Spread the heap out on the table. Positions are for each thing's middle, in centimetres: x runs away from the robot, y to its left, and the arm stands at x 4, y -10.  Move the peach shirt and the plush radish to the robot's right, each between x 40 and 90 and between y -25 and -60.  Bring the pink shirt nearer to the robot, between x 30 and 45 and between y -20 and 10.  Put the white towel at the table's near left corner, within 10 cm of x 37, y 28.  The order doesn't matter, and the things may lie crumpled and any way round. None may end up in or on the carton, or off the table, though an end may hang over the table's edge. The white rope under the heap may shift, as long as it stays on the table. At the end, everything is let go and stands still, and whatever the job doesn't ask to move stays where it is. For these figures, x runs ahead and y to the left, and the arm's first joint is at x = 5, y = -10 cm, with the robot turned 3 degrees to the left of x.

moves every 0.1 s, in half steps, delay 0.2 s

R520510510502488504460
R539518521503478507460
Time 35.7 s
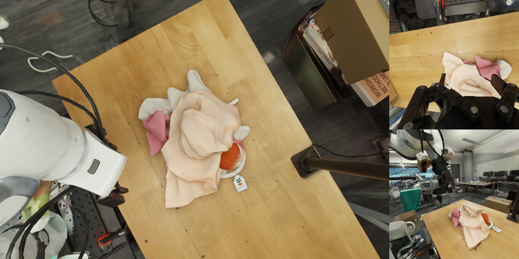C586 R460656239515597479468525591084e356569181

R557528530505468510460
R571532534506462513465
R583534542507456514475
R589534546507454514485
R575526539504462512495
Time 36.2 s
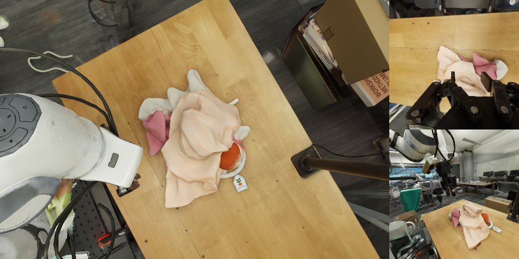C586 R466660242515598484454521586047e362567183

R575526542504460512500
R579526547504456512500
R568520539505464510500
R574524541506462513500
R578526546506460513500
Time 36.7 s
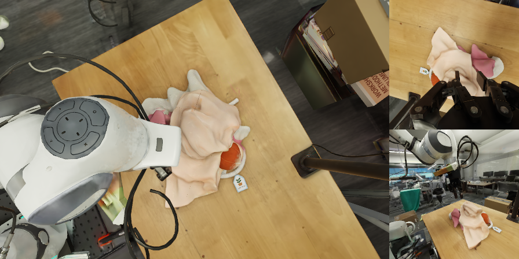C586 R479666248511599491433514573036e377564188

R567522543507464512500
R566522545507466512500
R561522542507468512500
R555518540508472510500
R550514537508474510500
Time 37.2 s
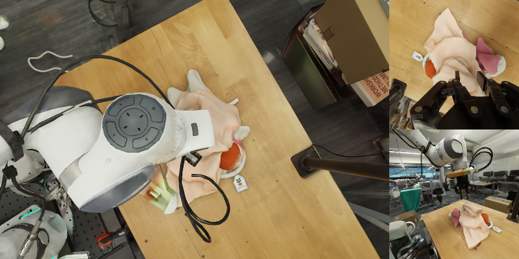C586 R489671253507600494419509557036e391564193

R540510531507480507500
R535506527507484507500
R531504522506486506500
R529502521506488506500
R527502520504488505500
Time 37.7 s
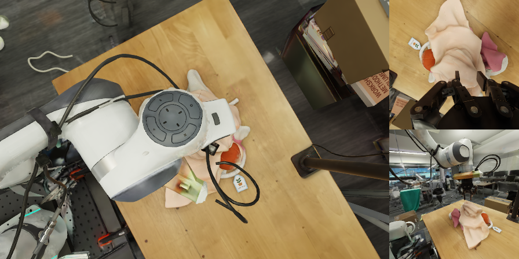C586 R496675257503600497412504546036e400566197

R526502519506488506500
R524502518506488506500
R520500513504490505500
R517498511504494505500
R512496508502496504500
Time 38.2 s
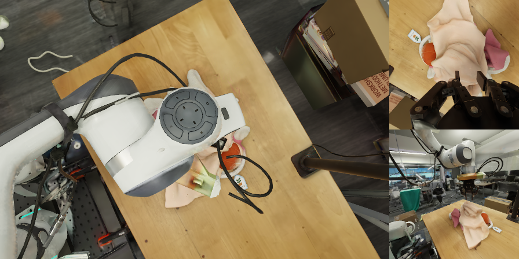C586 R499676259502600499409502541036e404567199

R507494507
R506494506
R506494506
R505494503
R503496502
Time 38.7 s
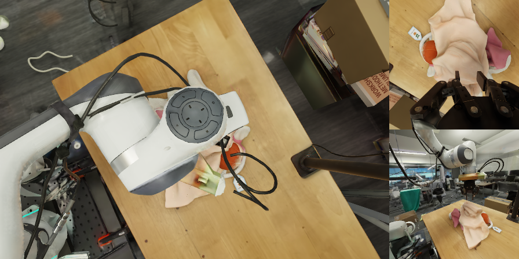C586 R500676260501600499408501539036e405567199

hold
hold
hold
hold
hold
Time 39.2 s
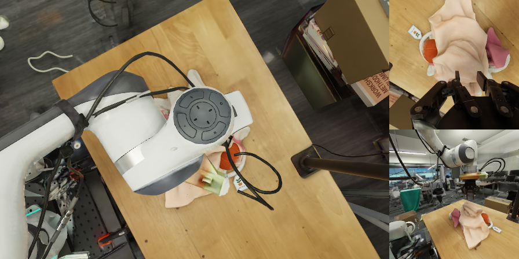C586 R501676261500600500408500539036e406568200

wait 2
R498530496
R498560496
R498588496
R499606494
R500582496
R500570496
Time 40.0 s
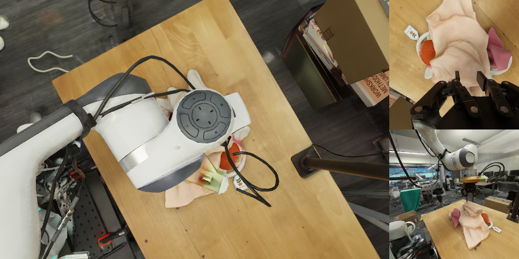C586 R501683261498600499408499539036e409569201

R502560497
R500540496502498494463
R500526496502498494463
R500512496502498494466
R500504493500498496472
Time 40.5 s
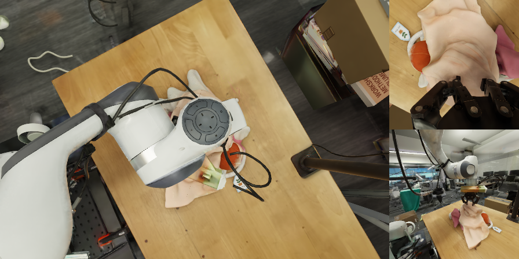C586 R501695261497600500408497539031e414571203

R499504494500498496472
R499504494500498496472
R499504494
R497502493
R497502493
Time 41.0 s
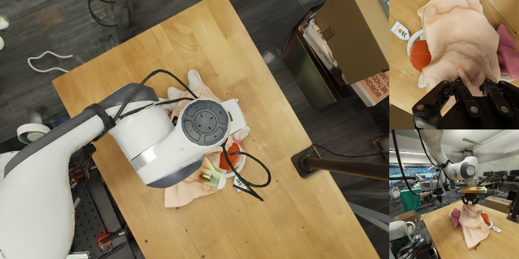C586 R501696261498600500408498539028e415571204

R497500493
R497478493
R497456493
R498426492
R497398491
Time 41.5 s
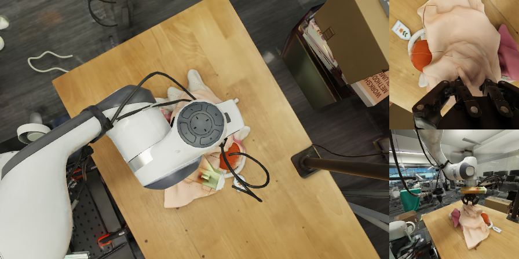C586 R501695261500600501407499538028e413571203

R498366484
R500346481499502502476
R502334478499502502477
R502332475501502503477
R501360479
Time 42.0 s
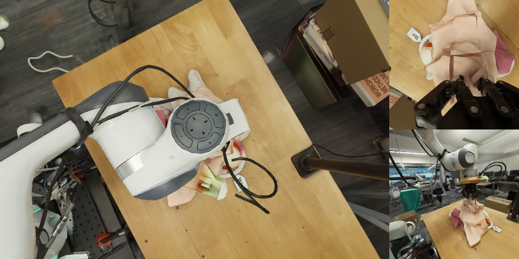C586 R501678257501600500407501538023e406568199

R501386487
R500430496503500507490
R501462506503500507490
R501480510503500507490
R500486512503500507490
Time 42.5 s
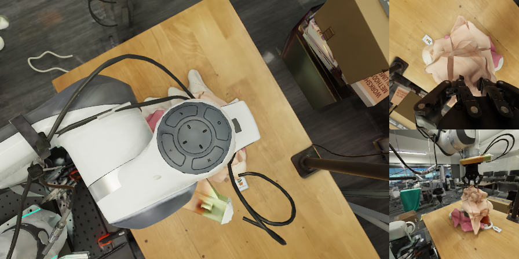C586 R502657252503600499408503538023e397565195

R501488513503500507490
R501486513503500507490
R503488514503502507490
R505492510
R505498508
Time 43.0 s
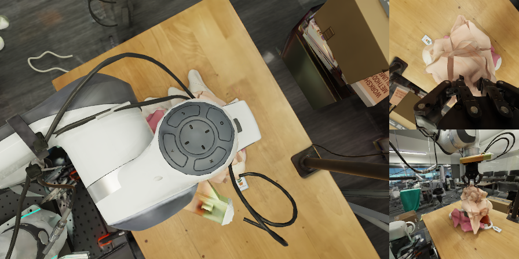C586 R501656253501600499407502538023e397565195

R505502503
hold
hold
hold
hold
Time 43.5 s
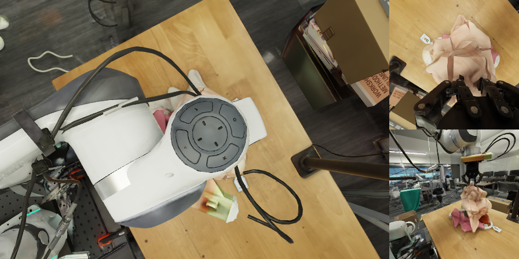C586 R502655254499600500408499539023e399566195

R497498498
R497498498
R497498498
R497498498
R497498498
R497498498
R503500473
R509502449
R514504423
R516508405
R506508428
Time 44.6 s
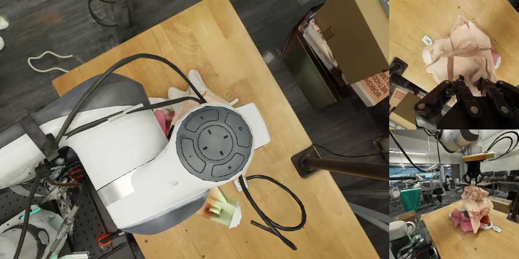C586 R504655251499600500408499539023e399566195

R503508428
R503510428
R505510422
R509512413
R512512408
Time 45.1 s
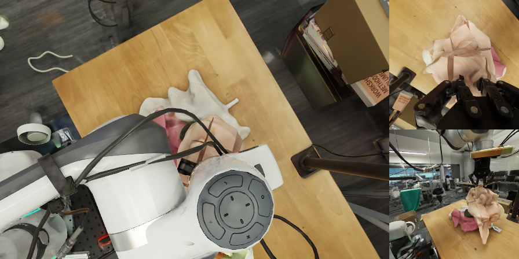C586 R507655236499600500408499539023e398565192

R513512413
R514512412
R516512413
R517512415
R519512412
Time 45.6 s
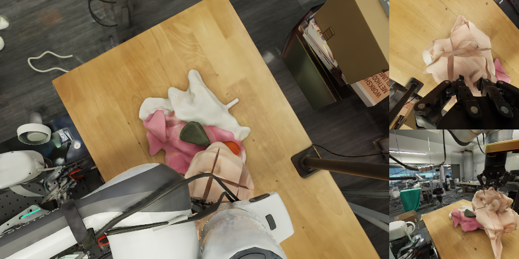C586 R510656220498600500408498539023e397565190

R520512410499498494490
R520514413499498494490
R522518411499498494490
R524522411499496494490
R525526416
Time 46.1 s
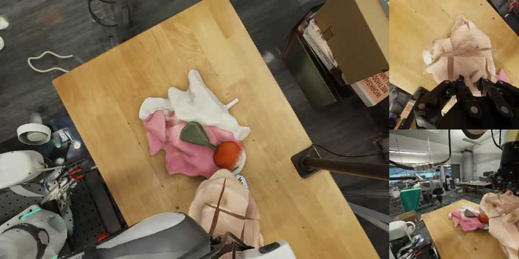C586 R513657202498600501408497540023e398565187

R528536416
R530546417
R529550421
R528562427
R527570432
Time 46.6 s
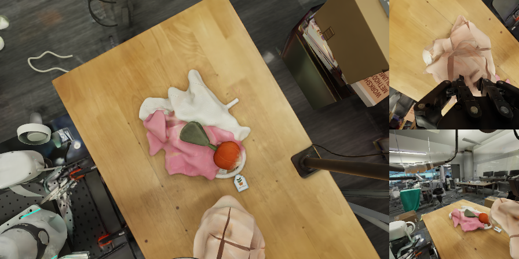C586 R516660185499600501408498539023e400565186

R526572441
R523584450
R521592456
R518592464
R515598474
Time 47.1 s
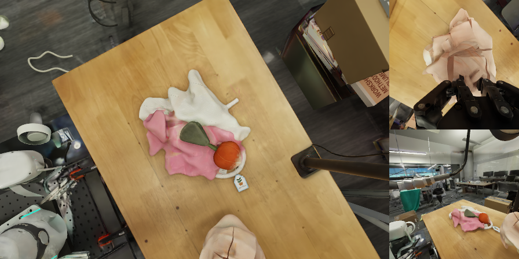C586 R519670172499600501408498538023e406567185

R513602480
R511596486
R509594489
R507586493
R505578496
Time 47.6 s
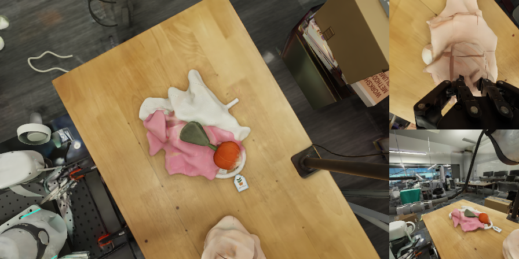C586 R521686167498600501408498538023e414569184

R504566498
R504556500
R504546500
R504540500
R503536502
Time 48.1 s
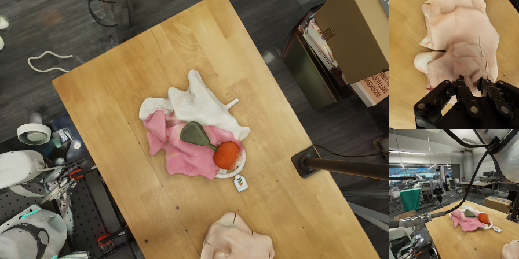C586 R521697166498600501408498539023e420572185

R502536501
R501538503
R501540503
R501536503
R501532503499498497515
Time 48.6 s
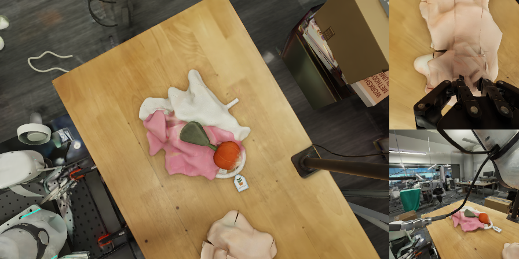C586 R521700166499600501408499539023e422573185

R499530502498500499515
R499530502498500499515
R501528503498500499508
R502522504
R500516504
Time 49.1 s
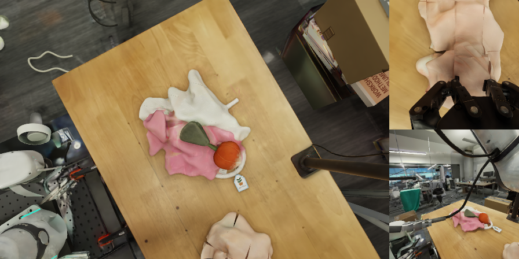C586 R521703166499600501408498539038e423573185

R500510504
R499506502
R497504501
hold
hold
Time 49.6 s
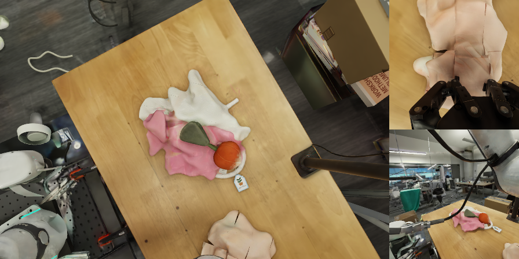C586 R522705166500600500408500538038e424574185

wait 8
R500480500
R500458500
R501416503
R500374507
R499368521500504500500
R498378532500512500500
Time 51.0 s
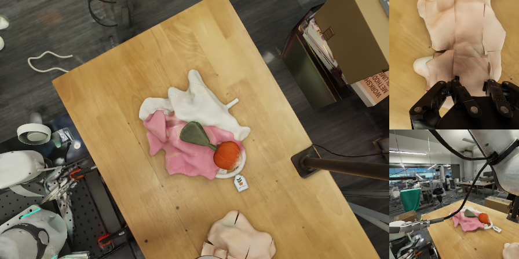C586 R522702166499600500408499539038e423573185

R496410547498526499540
R496440554497538501540
R495464563496546502540
R493480569498550503534
R493486574498552503525
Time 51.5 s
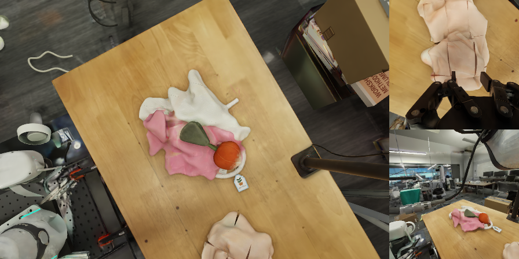C586 R522687173501600501415500552054e414569185

R492488576498554503516
R492490576496554502506
R492492576497554501500
R494492575497554501500
R497494574496554500500
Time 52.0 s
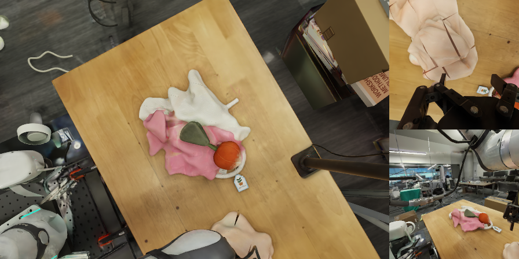C586 R522687187500600502435499576084e414569188

R500494574496554500500
R502496575496554500500
R504498574497554498500
R507498574497552498500
R510498573497552498500
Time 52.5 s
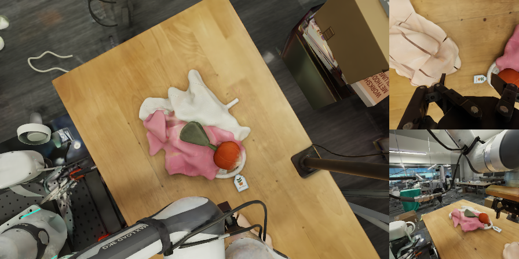C586 R520689204499600502469498595084e414569191

R510498573497554498500
R513498575496554500500
R515498576494554498500
R518496579494554498500
R518496579496554500500
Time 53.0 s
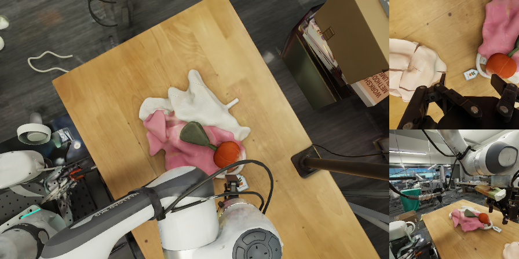C586 R519691218499600502505498600084e415570195

R518496579497554498500
R519496574497552498500
R519494555497536498500
R519494548496532500500
R519494544496530500500
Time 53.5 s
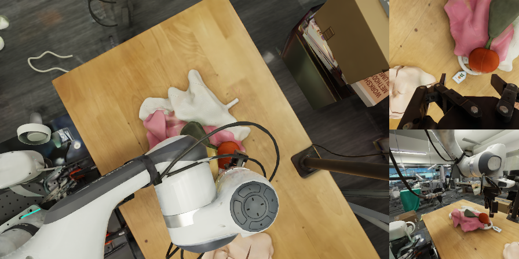C586 R519692233499600502538499592084e418572199

R519492541496530500500
R517492537496524500500
R514490533496520500500
R513488528496516500500
R514488523496514500500
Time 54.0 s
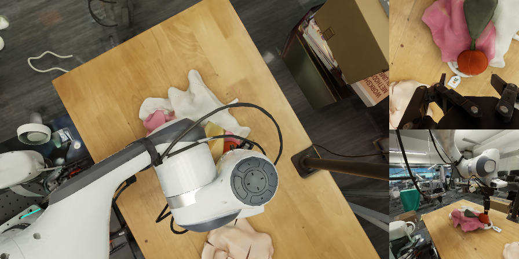C586 R520694241500600502555499583084e420573202

R512488522496512500500
R510488521496512500500
R510488521496512500500
R511486516496508500500
R512486510
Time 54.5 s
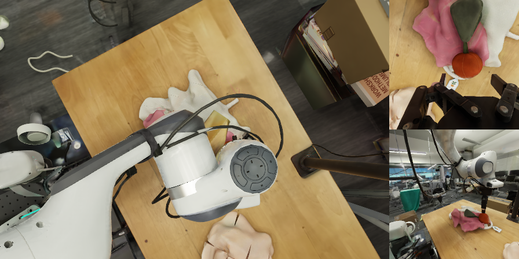C586 R520694245500600502563499578084e421574203

R511486505
R511486502
R511486502
R511484502
R509486501
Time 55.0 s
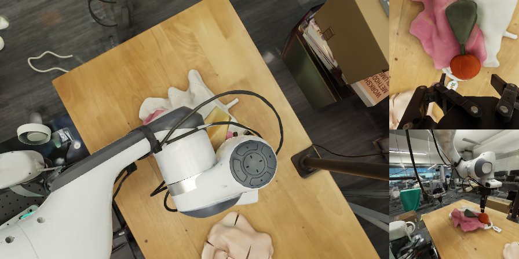C586 R520694246500600502565499576084e421575204

R504490500
R503496499
hold
R499502497
hold
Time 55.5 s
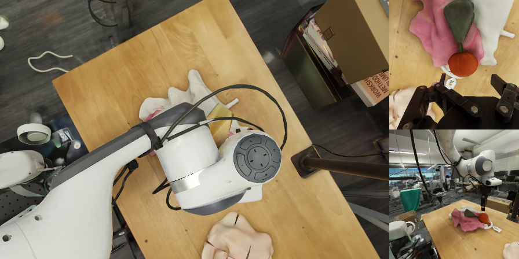C586 R521692247500600500565500576084e422575205

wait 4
R498518499
R498536499
R499556502
R501572503
R501588503
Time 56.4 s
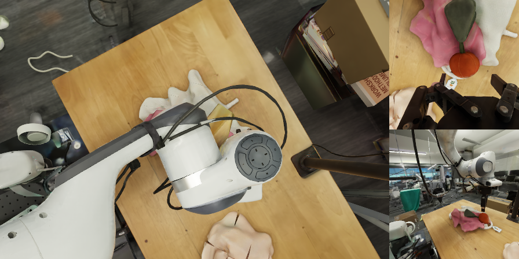C586 R521695246499600499565501576084e423576205

R501598503
R498576503
R498566503
R497558505
R497540505506500499460
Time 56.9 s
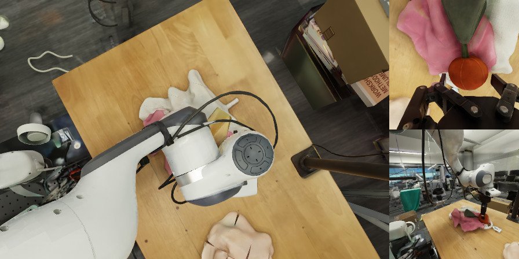C586 R521709246499600498565502576084e429580208

R497524505506500499460
R496512507506500499460
R496506507506500499460
R496506507506500499460
R496506507506500499460
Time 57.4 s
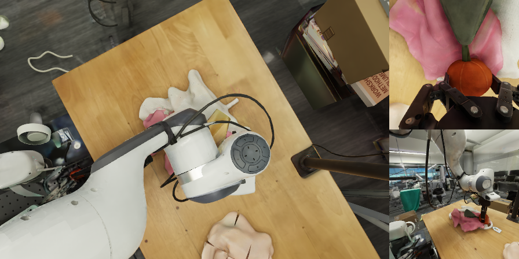C586 R522714246499600498565503576072e431582210

R496508507506500499490
R495506504
R495506504
R494504501
R499476494
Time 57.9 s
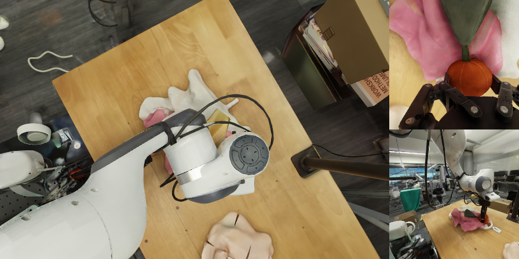C586 R522715246500600499565501576072e431582210

R505448489
R523412465
R538378441
R550356423
R555348414
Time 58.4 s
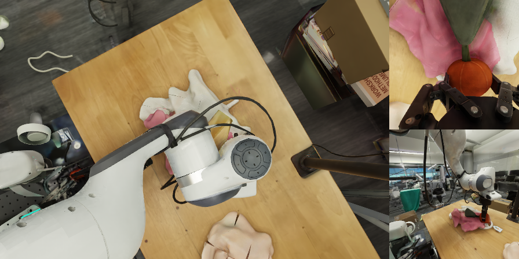C586 R524711245501600500566499575072e430581208

R545372427
R533398445
R518438469
R507464485
R500480493
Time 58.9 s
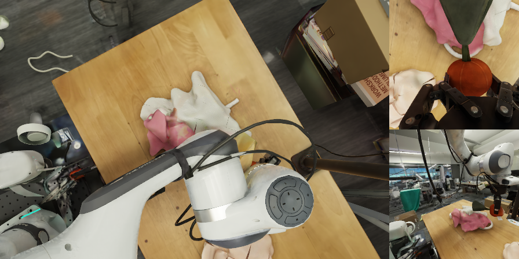C586 R533691233502600501566498575072e426577202

R499484494
R499484494
R502484494
R503488495
R502492497
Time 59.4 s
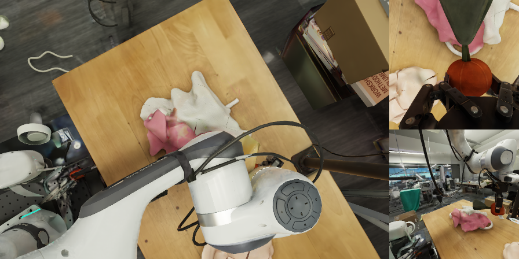C586 R533687231500600501565500576072e426576201

hold
hold
hold
hold
hold
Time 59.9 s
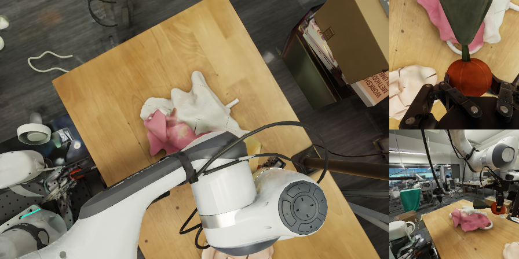C586 R533686231499600500565500576072e426576201

hold
R511502486500504500490
R524502470
R538502453500508500490
R549502443500508500490
R560504434500510500490
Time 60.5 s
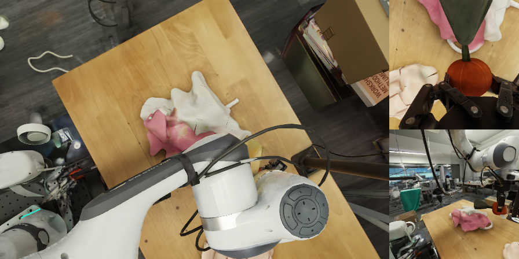C586 R534686229500600500566500575072e426577201

R567506429500510500490
R568506432502510501490
R569506430502510501490
R572506430502510501490
R570506433500510500490
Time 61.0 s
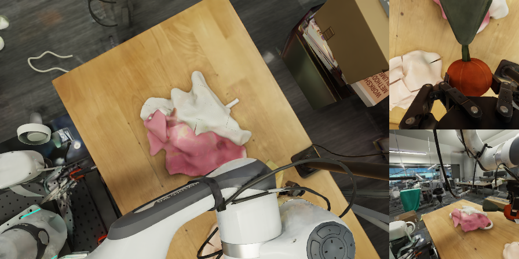C586 R543685216500600500571500571072e431580199

R571506431500510500490
R573506431500510500490
R571506431500508500490
R574508429502510501490
R574510426502510501490
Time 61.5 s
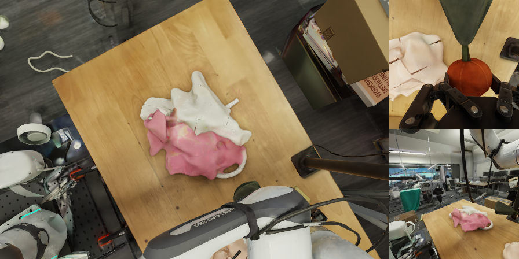C586 R554685203500600500575500566072e439585197

R574512429502510501490
R574524429500512500490
R574534429500512500490
R571540434500512500490
R564560441500510500490
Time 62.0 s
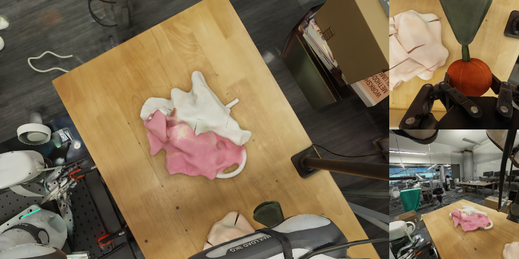C586 R564686190500600500579500561072e447593193

R558574447500508500490
R550578456
R540580468
R531576477
R527566484
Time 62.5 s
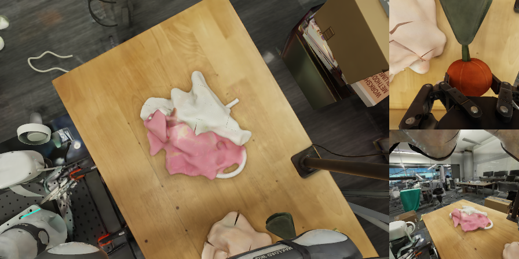C586 R572697181499600500582501557072e455605190

R526556486
R525544487
R522536488503500495490
R520532487503500495490
R519528489503502495490
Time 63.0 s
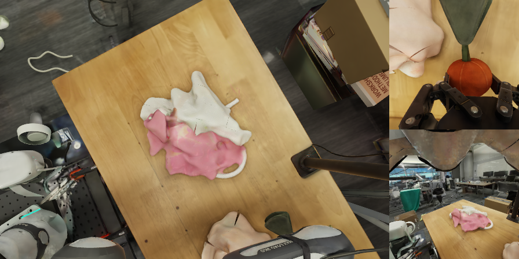C586 R574708179497600499582503557072e459612190

R518528490503502495490
R518528490503502495490
R517528492503502495490
R517524492503502495490
R517518492503502495514
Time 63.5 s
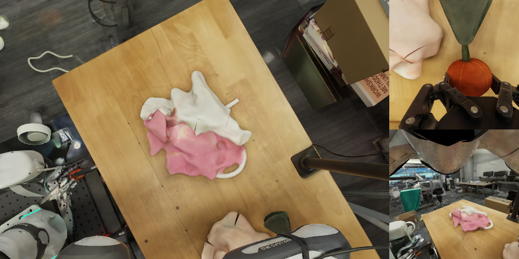C586 R574712179497600499582503557072e460614190

R517512492503502495512
R517508492503502495512
R517506492503502495507
R514508493503502495500
R513510492
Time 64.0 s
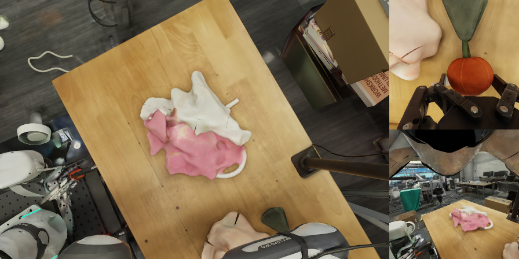C586 R575713179498600499582503557084e460615189

R507508493
R504504498
hold
hold
hold
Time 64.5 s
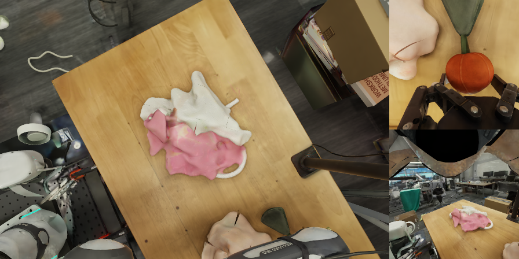C586 R577714178500600501583500556084e461616188

hold
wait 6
R497500498
R498500496
R498500496
R498500496
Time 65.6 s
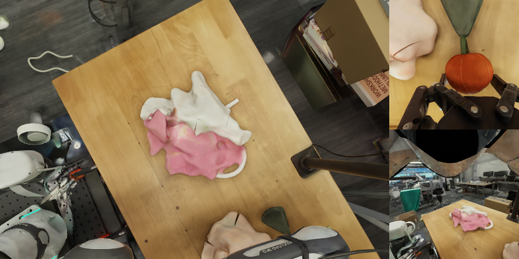C586 R577714178500600501582500557084e461616188

R497500498
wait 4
R497474501
R497446501
R496412502
R493384503
R478370526502496501500
R463370550502492501500
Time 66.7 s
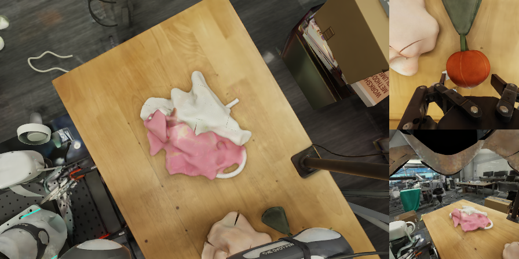C586 R577708178500600500582500557084e460614188

R447408571501488503460
R431446584501484503460
R428478582501484503460
R427494579501482503468
R428500578502482501478
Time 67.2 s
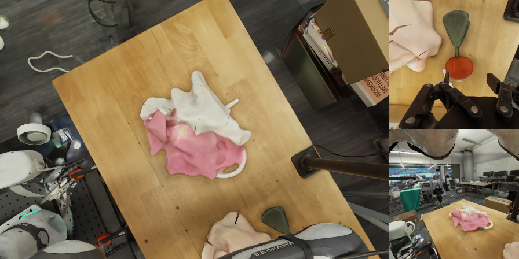C586 R573690187501600500579500562066e454602192

R432498575503482499488
R431496577503482499500
R430494579503482499500
R434492576504482498500
R436492577504482498500
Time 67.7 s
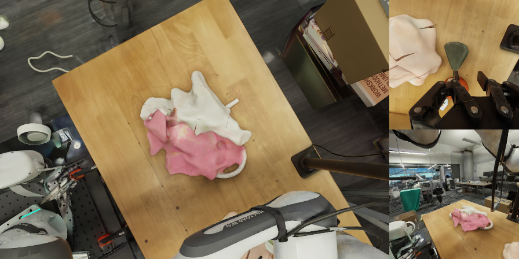C586 R562691202499600499573502569039e447593197

R435492579502480497500
R438494574502480497500
R437494576502480497500
R436492577502480497500
R438492574501482498500
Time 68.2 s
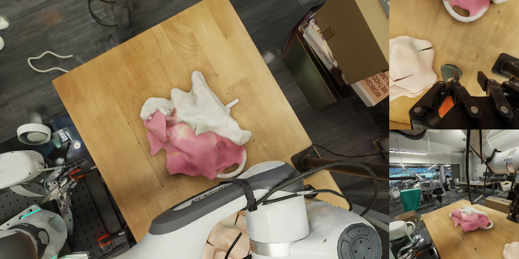C586 R552691217499600499565501576039e440587200

R439492575501482498500
R440492578502482497500
R445492574502484497500
R442492575502484497500
R441490576502484497500
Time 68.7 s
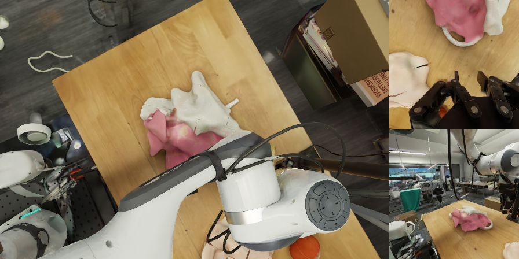C586 R543691230498600499557502582039e435583203

R445490574502484497500
R444490576502484497500
R443492577502486497500
R447492575502486497500
R446492577500486496500
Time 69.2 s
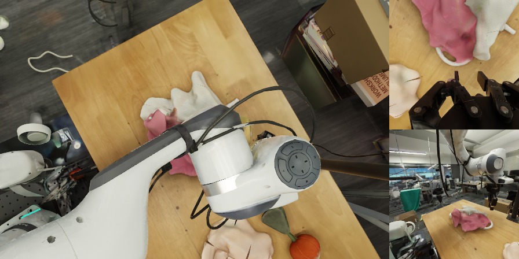C586 R532692246498600500546501589039e430580205

R446492577500488496500
R447490575500488496500
R447490578502488497500
R447490578502488497500
R449492574502488497500
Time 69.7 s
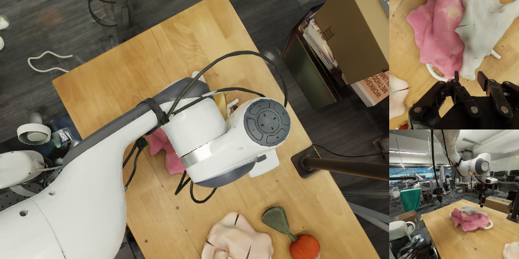C586 R522692260498600499536501593039e426578208

R452492571500490496500
R458492565500490496500
R464490555502492497500
R470490547502494497500
R478490538
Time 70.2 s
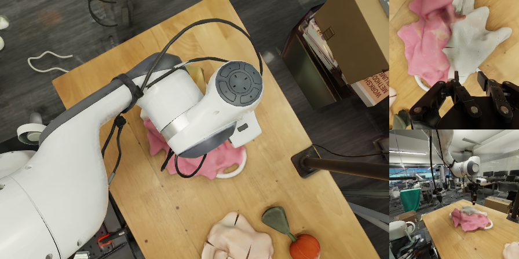C586 R513692273498600499527501596039e424578211

R482492531502498497500
R485492526
R486492525502500497500
R488492523502500497500
R489492524
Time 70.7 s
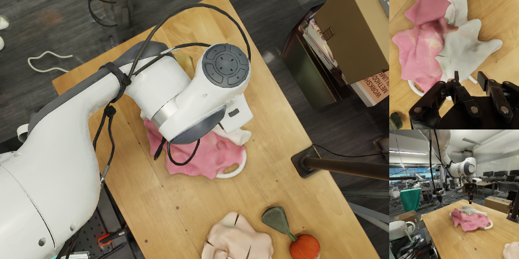C586 R509692279498600499523501597039e423578213

R489492524502500497500
R491492521
R495492516
R498492511
R499492509
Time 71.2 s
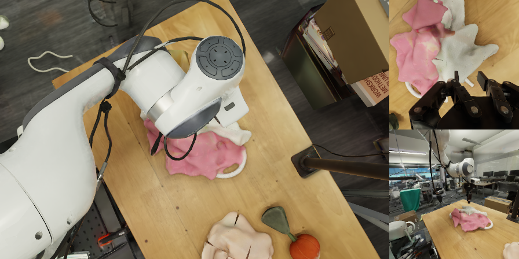C586 R506692282498600499521501598039e422578213

R500492507
R500494507
R500494504
R500496500
R499498497
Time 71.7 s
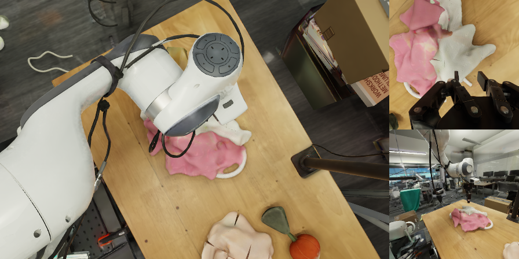C586 R506692284499600500522500598039e422578213

R500500496
hold
hold
hold
hold
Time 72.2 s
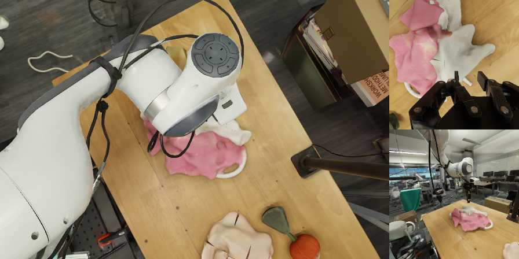C586 R506691283499600500522500597039e422578213

hold
R501522503
R501546503498498499500
R502574504
R504598505
R506582506
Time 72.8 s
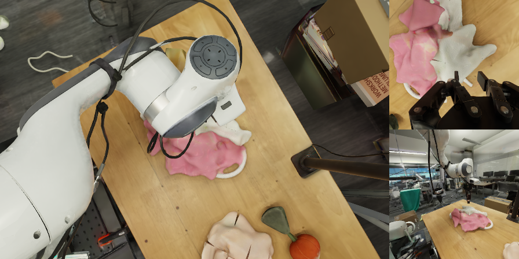C586 R506693283500600500522500598039e422578213

R507576507
R509566508
R510546507500500500461
R508530505500500500461
R508518505500500500463
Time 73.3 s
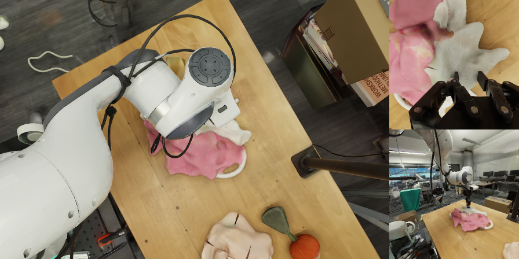C586 R506707283500600500521500598038e426582216

R508510503500500500473
R508508503500500500483
R508508503500500500490
R508508503500500500490
R506508502500500500490
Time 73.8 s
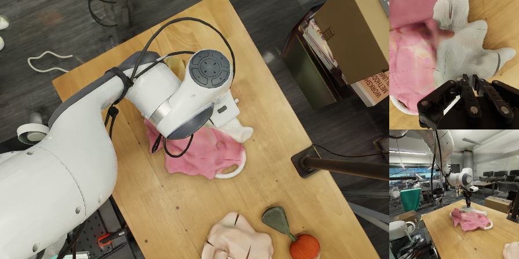C586 R506708283500600500521500598010e427583216

R506508502
R506506502
R506504502
R505502503
R505480503
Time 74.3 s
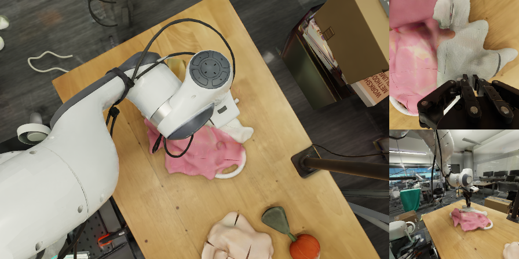C586 R506709283500600500521500598010e428583217

R503460502
R501440503
R493426500
R482396502
R471374505
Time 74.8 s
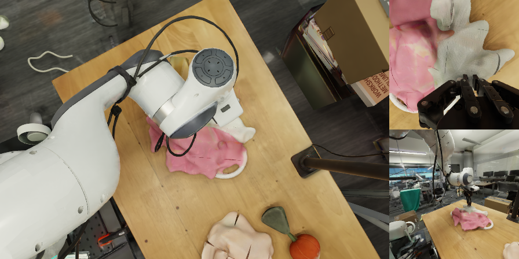C586 R508707284501600501521499598010e427583216

R458348513
R446332520
R439328525
R438330526
R444362521501504506490
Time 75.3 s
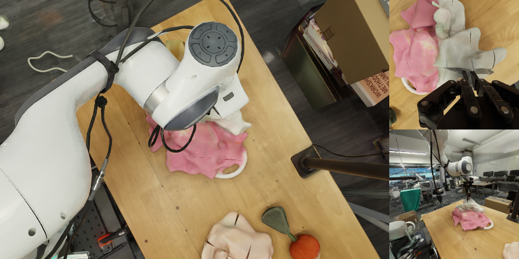C586 R507685287502600500520500598010e421577213

R450392515501504506490
R461436508500504507490
R469466504500502507490
R473484501500502507490
R475490503500502507490
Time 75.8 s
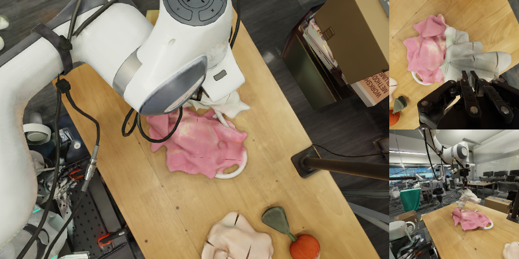C586 R502664290503600500520500598010e414573210

R475490503500502507490
R475490503501502506490
R479490503
R484490502
R489490498
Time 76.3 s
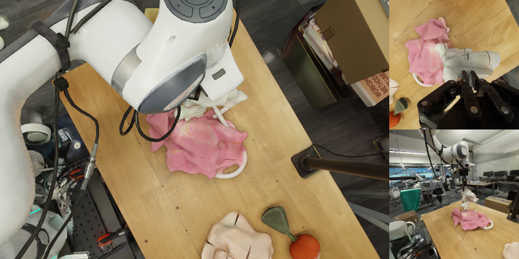C586 R501664290501600499521500598010e414573210

R495492497
R498496496
R499502497
R499504497
R499506497
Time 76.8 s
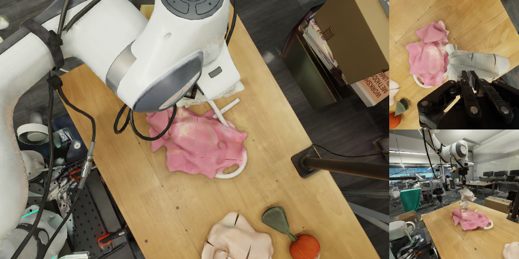C586 R499662291500600500521500598009e413572210

R499506497
R499504497
R499504497
hold
hold
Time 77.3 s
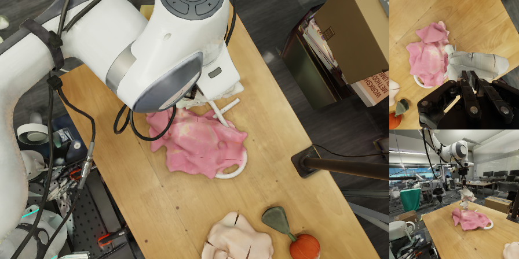C586 R499662291500600500521500598009e413572210

hold
hold
hold
hold
hold
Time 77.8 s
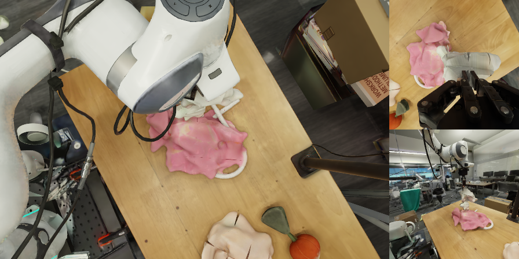C586 R499663290500600499521501598009e413572210

hold
hold
hold
hold
hold
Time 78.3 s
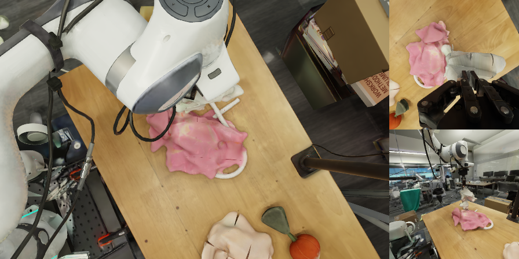C586 R499663290500600500521500598009e413572209

hold
hold
hold
hold
hold
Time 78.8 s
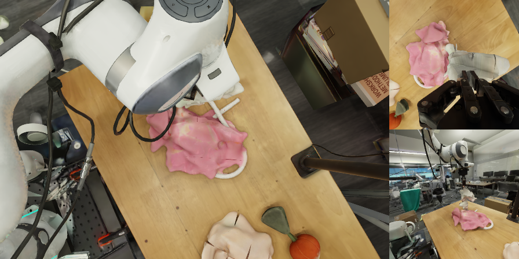C586 R499663290500600500521500598009e413572209

hold
hold
hold
hold
hold
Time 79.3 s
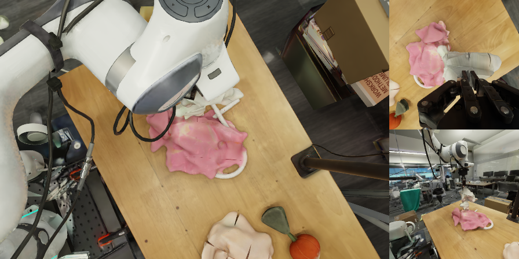C586 R499663290500600500521500598009e413572209

hold
hold
hold
hold
hold
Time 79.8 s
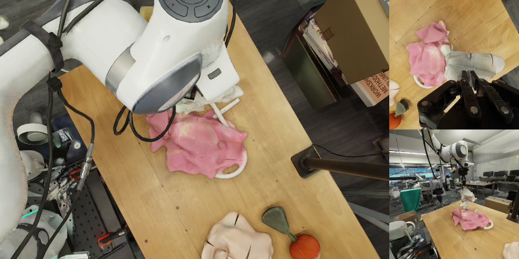C586 R499663290500600500521500598009e413572209

hold
hold
hold
hold
R476504504500494500491
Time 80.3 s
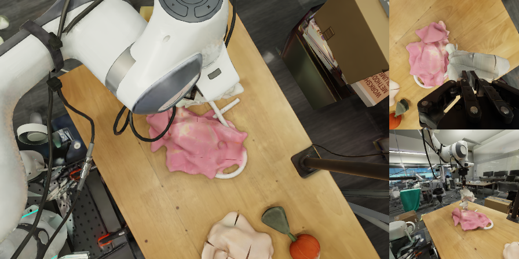C586 R499663290500600500521500598009e412572209

R452508507500486500491
R426514512500480500491
R407514511500474500491
R409514508500474500491
R406512506500472500491
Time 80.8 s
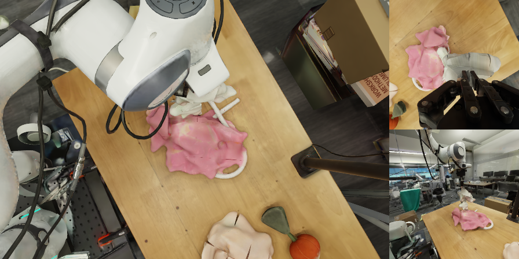C586 R493664292500600500516500599009e410571209

R404512505500472500491
R411512505502474501491
R407512507502472501491
R405514507503472499491
R412512507503472499491
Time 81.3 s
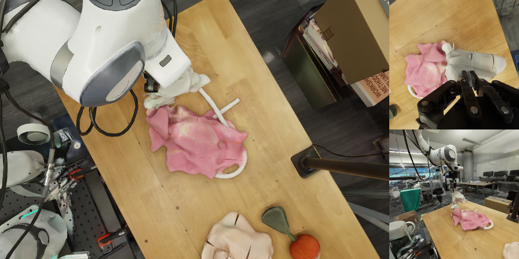C586 R476667295500600499502501600009e403568206

R407512507503472499491
R406512509502472501491
R412510507502474501491
R411512509502472501491
R408512510503472502491
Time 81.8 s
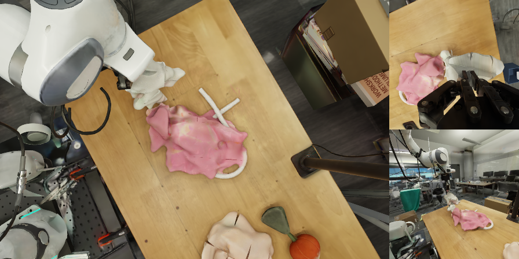C586 R460670297500600499486501599009e396566203

R415512510503472502491
R415520510503470499491
R415528510503468499491
R420532510502470501491
R425544509503476502491
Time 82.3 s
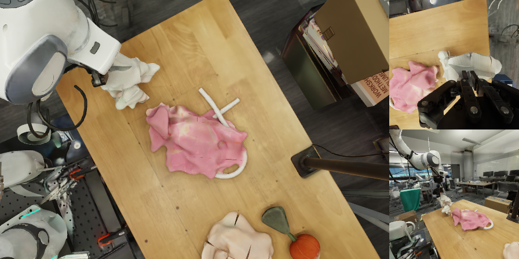C586 R444674299500600499471501596009e390565201

R432554509503482502491
R442556508503486502491
R449566510502490501491
R455576511502494501491
R462578514
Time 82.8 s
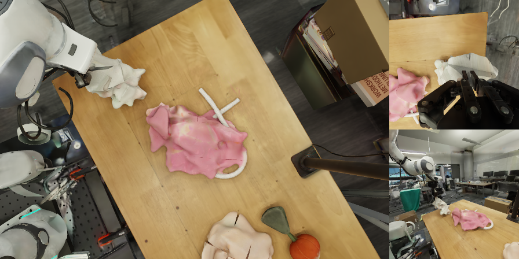C586 R431683300501600499460501592009e388565201

R471580515
R479576515
R486568515
R489558514
R489546514
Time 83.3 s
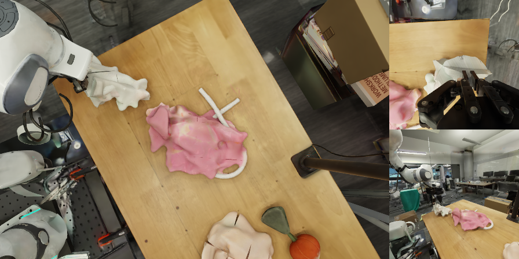C586 R425697300500600500458500591009e391566206

R489538514
R490532512
R490530512
R491530511
R492528512
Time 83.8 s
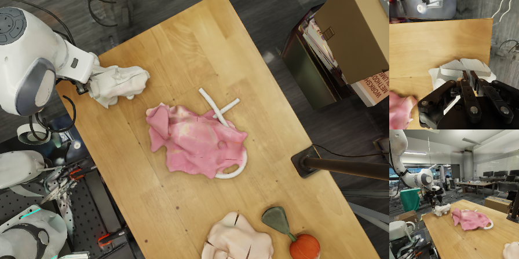C586 R424704301500600500459500591009e395568210

R492528512
R493524510
R493520510498500499529
R495516508498500499529
R495512508498498499528
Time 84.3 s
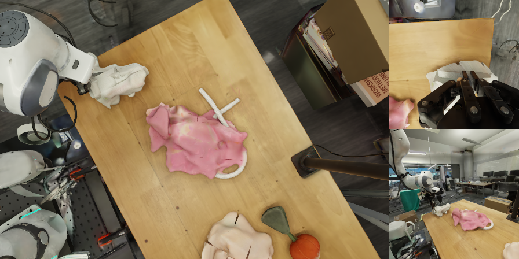C586 R423707301500600501459499591009e397569212

R497510508498498499519
R497508508500498500509
R499506509
R502504508
R503500507
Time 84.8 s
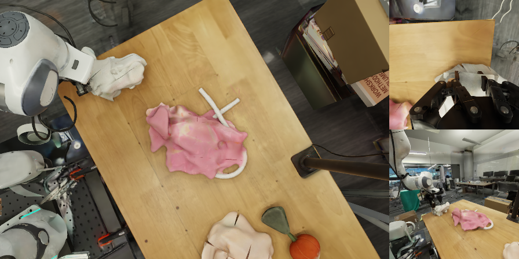C586 R422708301500600500458500591038e397569212

R503498507
R504498505
R502498504
hold
hold
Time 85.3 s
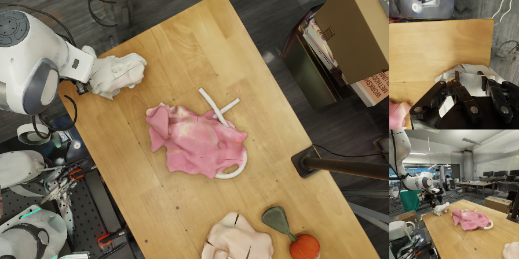C586 R422709302500600501458499591038e398569213

hold
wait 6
R499478497
R501456498
R501426498
R500404496
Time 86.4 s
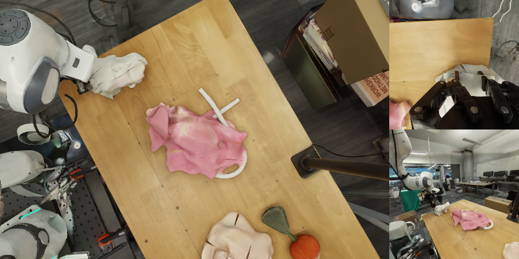C586 R422708302500600500458500591038e397569213

R519388479502504501500
R539382458502510501500
R560414444502514501518
R574446434502518501518
R571478434503518502516
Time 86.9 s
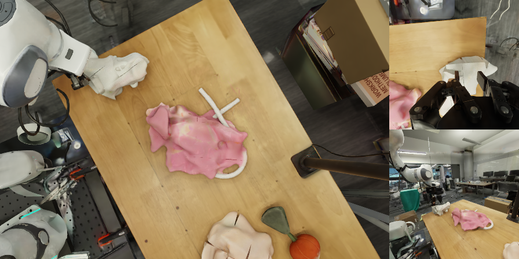C586 R426693301501600499462502593039e392566206

R570498433502518504506
R568506432502518504500
R563506436504516505500
R563504436505516503500
R566502435506516502500
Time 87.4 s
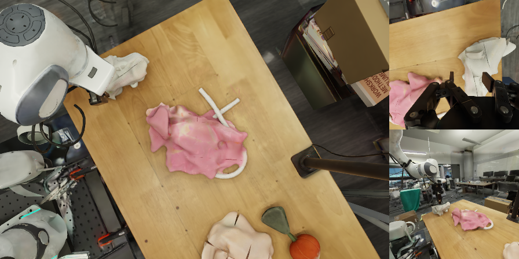C586 R442688291501600498475502597056e390565201

R562500440506516502500
R565500440506516502500
R568500439506518499500
R564502441506516499500
R562502445506516499500
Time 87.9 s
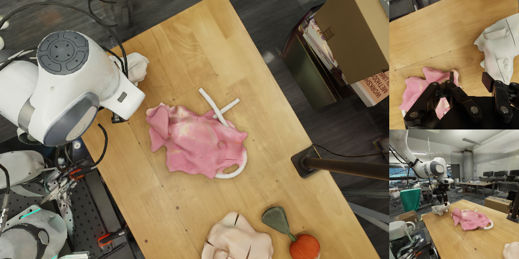C586 R455689281500600497487502599056e392565199

R556504450506512499500
R552504457506510499500
R544504464506508499500
R537506472506506499500
R532506480
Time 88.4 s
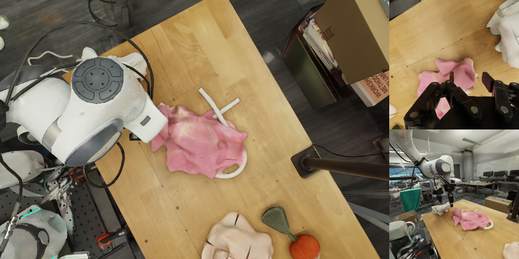C586 R466689272499600498499502600056e394565198

R527506484504502498500
R525506487
R525506490504502498500
R526506489
R528506490
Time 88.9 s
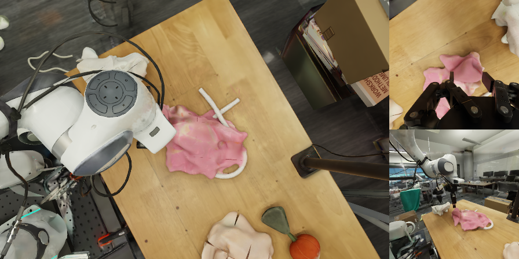C586 R471689268499600498503502600056e395565198

R524506492504500498500
R522506495
R517504499
R514504500
R513504501
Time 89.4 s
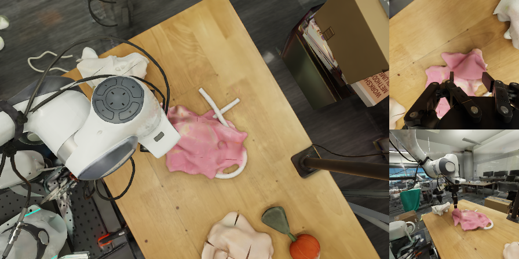C586 R473689266499600499505501600056e395565197

R514504500
R510504499
R506504499
hold
hold
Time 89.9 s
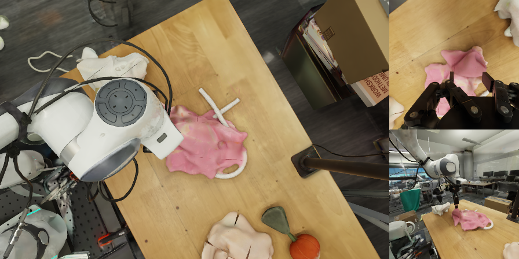C586 R475690266500600500504500600056e396565198

R496500502
R496498502
hold
hold
hold
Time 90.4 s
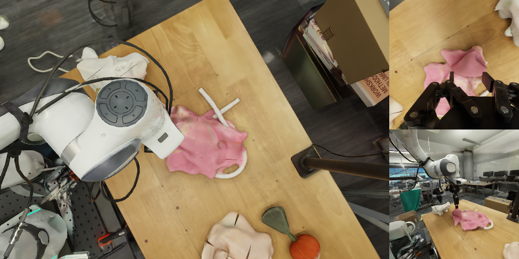C586 R475690266501600500503500600056e396565198

R497522501501502503500
R497544501
R496574500
R496596500501504503500
R494578498
R497570498
R498562499
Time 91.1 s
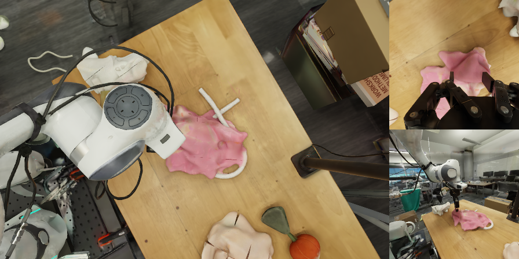C586 R475699266499600501504499600056e401567200

R498544499498502499460
R498528496497502498460
R499514494497504498460
R499504494498504496460
R499506494497504498465
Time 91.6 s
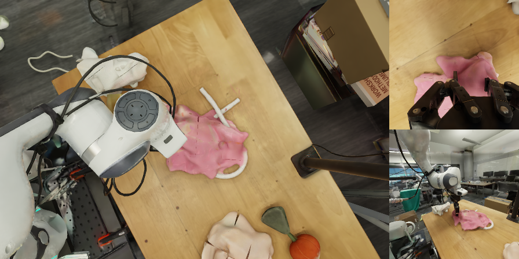C586 R474707267498600501504499600039e407569204

R499506494497504498465
R497506493497502498465
R497506493
R496506495500502500466
R496506495500500500467
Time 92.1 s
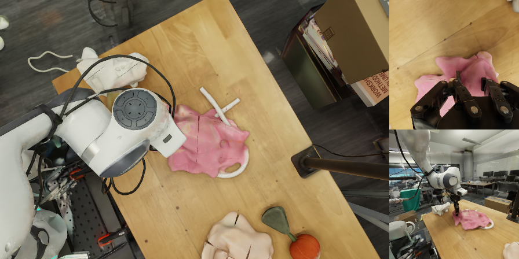C586 R475707267499600500505500600033e407569204

R496506495500500500467
R496504495499500502467
R496504495
R496504495
R496504495
R496504495
R494486494
R494468494
R491450492
R488434490
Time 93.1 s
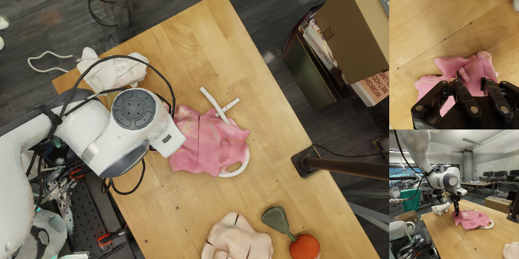C586 R475707267500600500505500600032e406569204

R478422486
R470414483
R472430489
R474450493
R477466499
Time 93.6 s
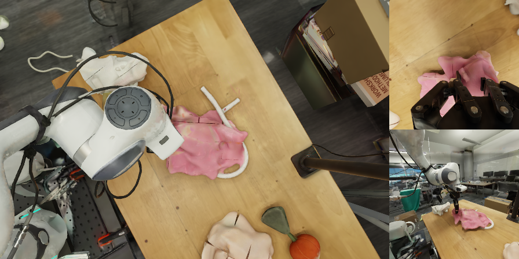C586 R474700265501600499506501600032e402567201

R480478501
R482480505504498505490
R484480506504498505490
R488480504
R492484502
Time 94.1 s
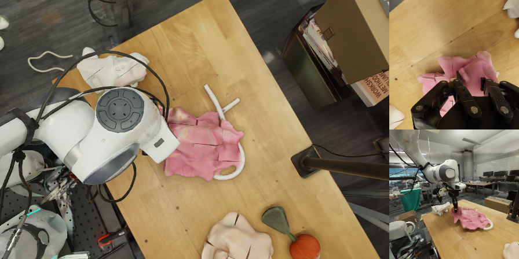C586 R472697264500600499506501600032e398566199

R494490501
R497498501
hold
R500504500
R502504501
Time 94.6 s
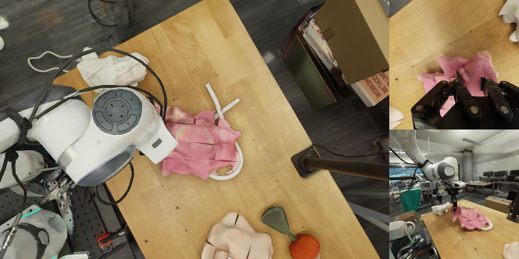C586 R471694264499600500505500600032e395565198

R503502502
R503502502
R503502502
R503502502
R503502502
R503502502
R493504496500512500490
R482504491500524500490
R472504484500536500490
R464502479499540497490
R455498473499548497490
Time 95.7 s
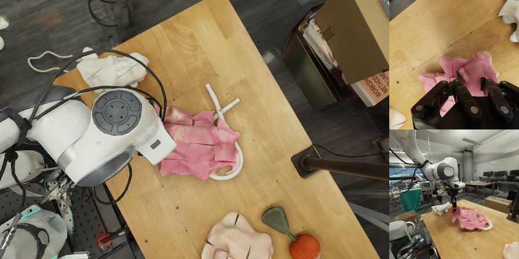C586 R470695264498600500510500600032e395565197

R450496470500554496490
R447494468500558496490
R446494465502560494490
R446496465500562493490
R449500465500562493490
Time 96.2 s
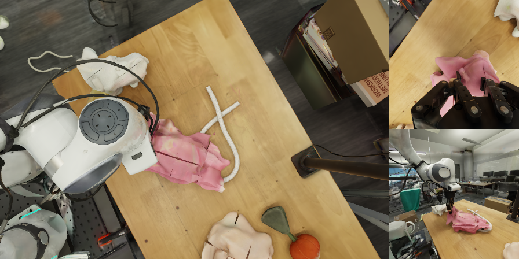C586 R462696260497600500537501593032e390564195

R452504467500562493490
R459510468500562493490
R463520469500546496490
R469528470500530496490
R474530474500518496490
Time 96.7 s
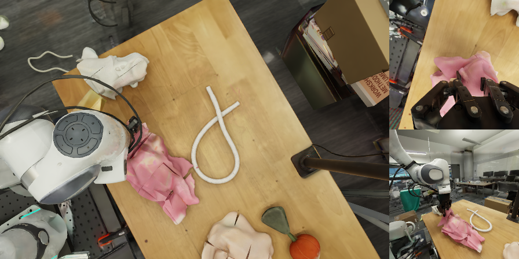C586 R453698255497600500567502575032e382564191

R480526480499512494490
R485524486499510494490
R490520489499508494490
R494518491500508496490
R495518492500506496490
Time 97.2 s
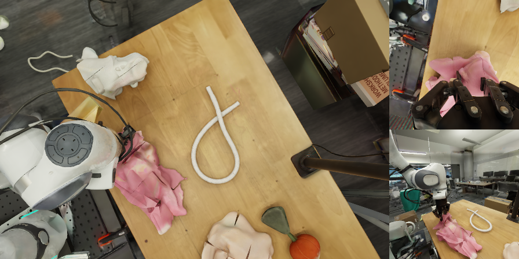C586 R448703252498600500572502569032e380564191

R496520495500506496490
R495522497500506496490
R497520498499506497490
R498516499499506497490
R500510500501506498490
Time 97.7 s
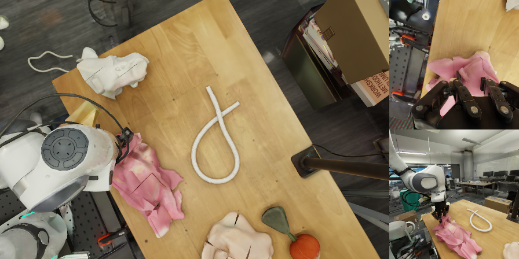C586 R446706251499600500572500569032e380564191

R503508499501506498490
R503508499
R503506499
R503506499
R501504498
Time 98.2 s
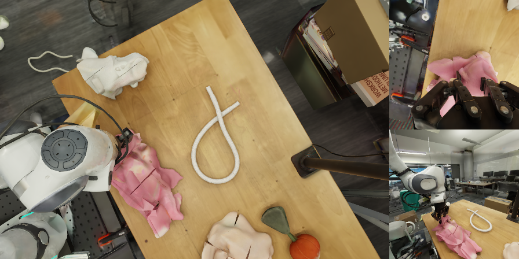C586 R446707251499600501573500568032e381564191

R501504498
hold
hold
hold
hold
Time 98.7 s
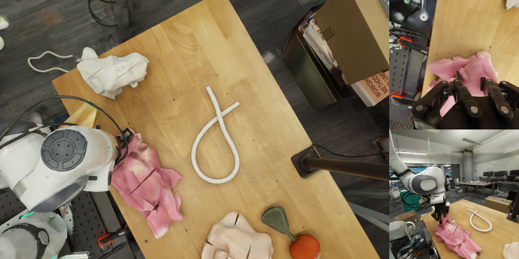C586 R446707251500600501574499567032e381564192

hold
R498500499499500502524
R498500499497500501524
R498500499497500501524
R500498500500500500517
R502496501500498500507
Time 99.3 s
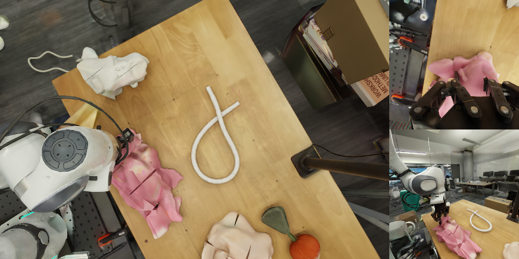C586 R446708250500600501575500567044e381564192

R503494502
R503494502
R503494502
R503494502
R503494502
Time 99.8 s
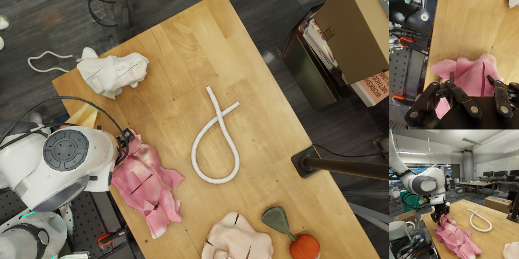C586 R446708250499600500575500566056e382564193

R503494502
R503494502
R502462501
R500430500
R498384496
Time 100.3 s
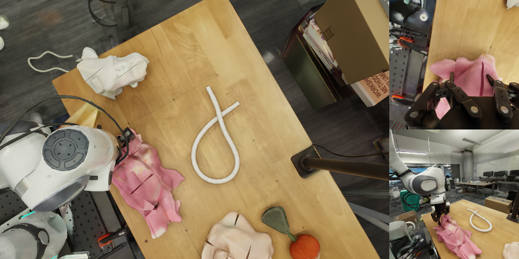C586 R446708251499600501575500567056e380564192

R494352494
R488336490501500498529
R480336487503500499529
R475366486503498499526
R477398488504498500517
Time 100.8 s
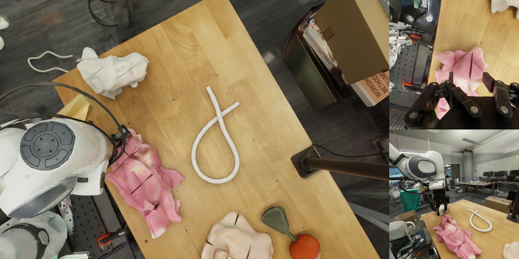C586 R448687250500600499575501566063e367566183

R481444492503498502507
R485476497
R489496502504498505500
R492504505503498507500
R492506505503498507500
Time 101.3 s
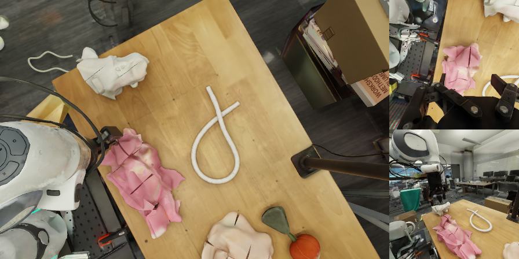C586 R446670247502600499575499566084e354571175

R491506506503498507500
R493506507
R496506507
R497506505
R501504503
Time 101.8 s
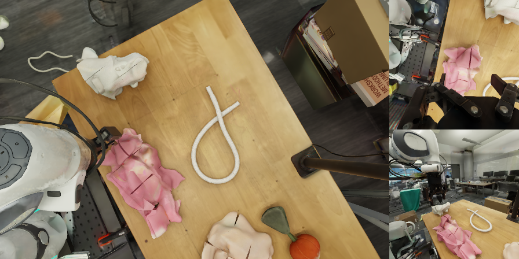C586 R445670248500600500574499567084e355571175

hold
hold
R503498502
R503496502
R503496502
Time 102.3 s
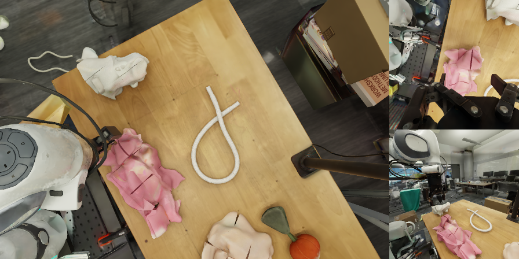C586 R444671248499600500574500567084e355570175

hold
hold
hold
hold
hold
hold
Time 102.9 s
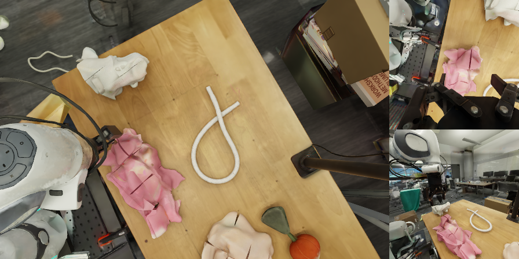C586 R445671248499600501574500567084e355570175

hold
hold
hold
hold
hold
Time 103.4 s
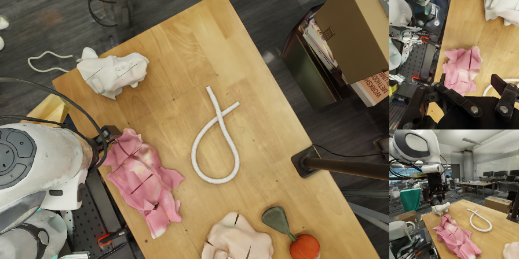C586 R445671248499600501574500567084e355570175

hold
hold
hold
hold
hold
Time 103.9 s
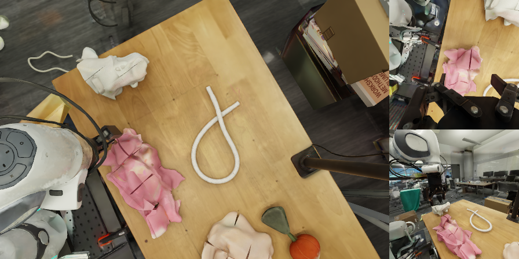C586 R445671248499600501574500567084e355570175

done
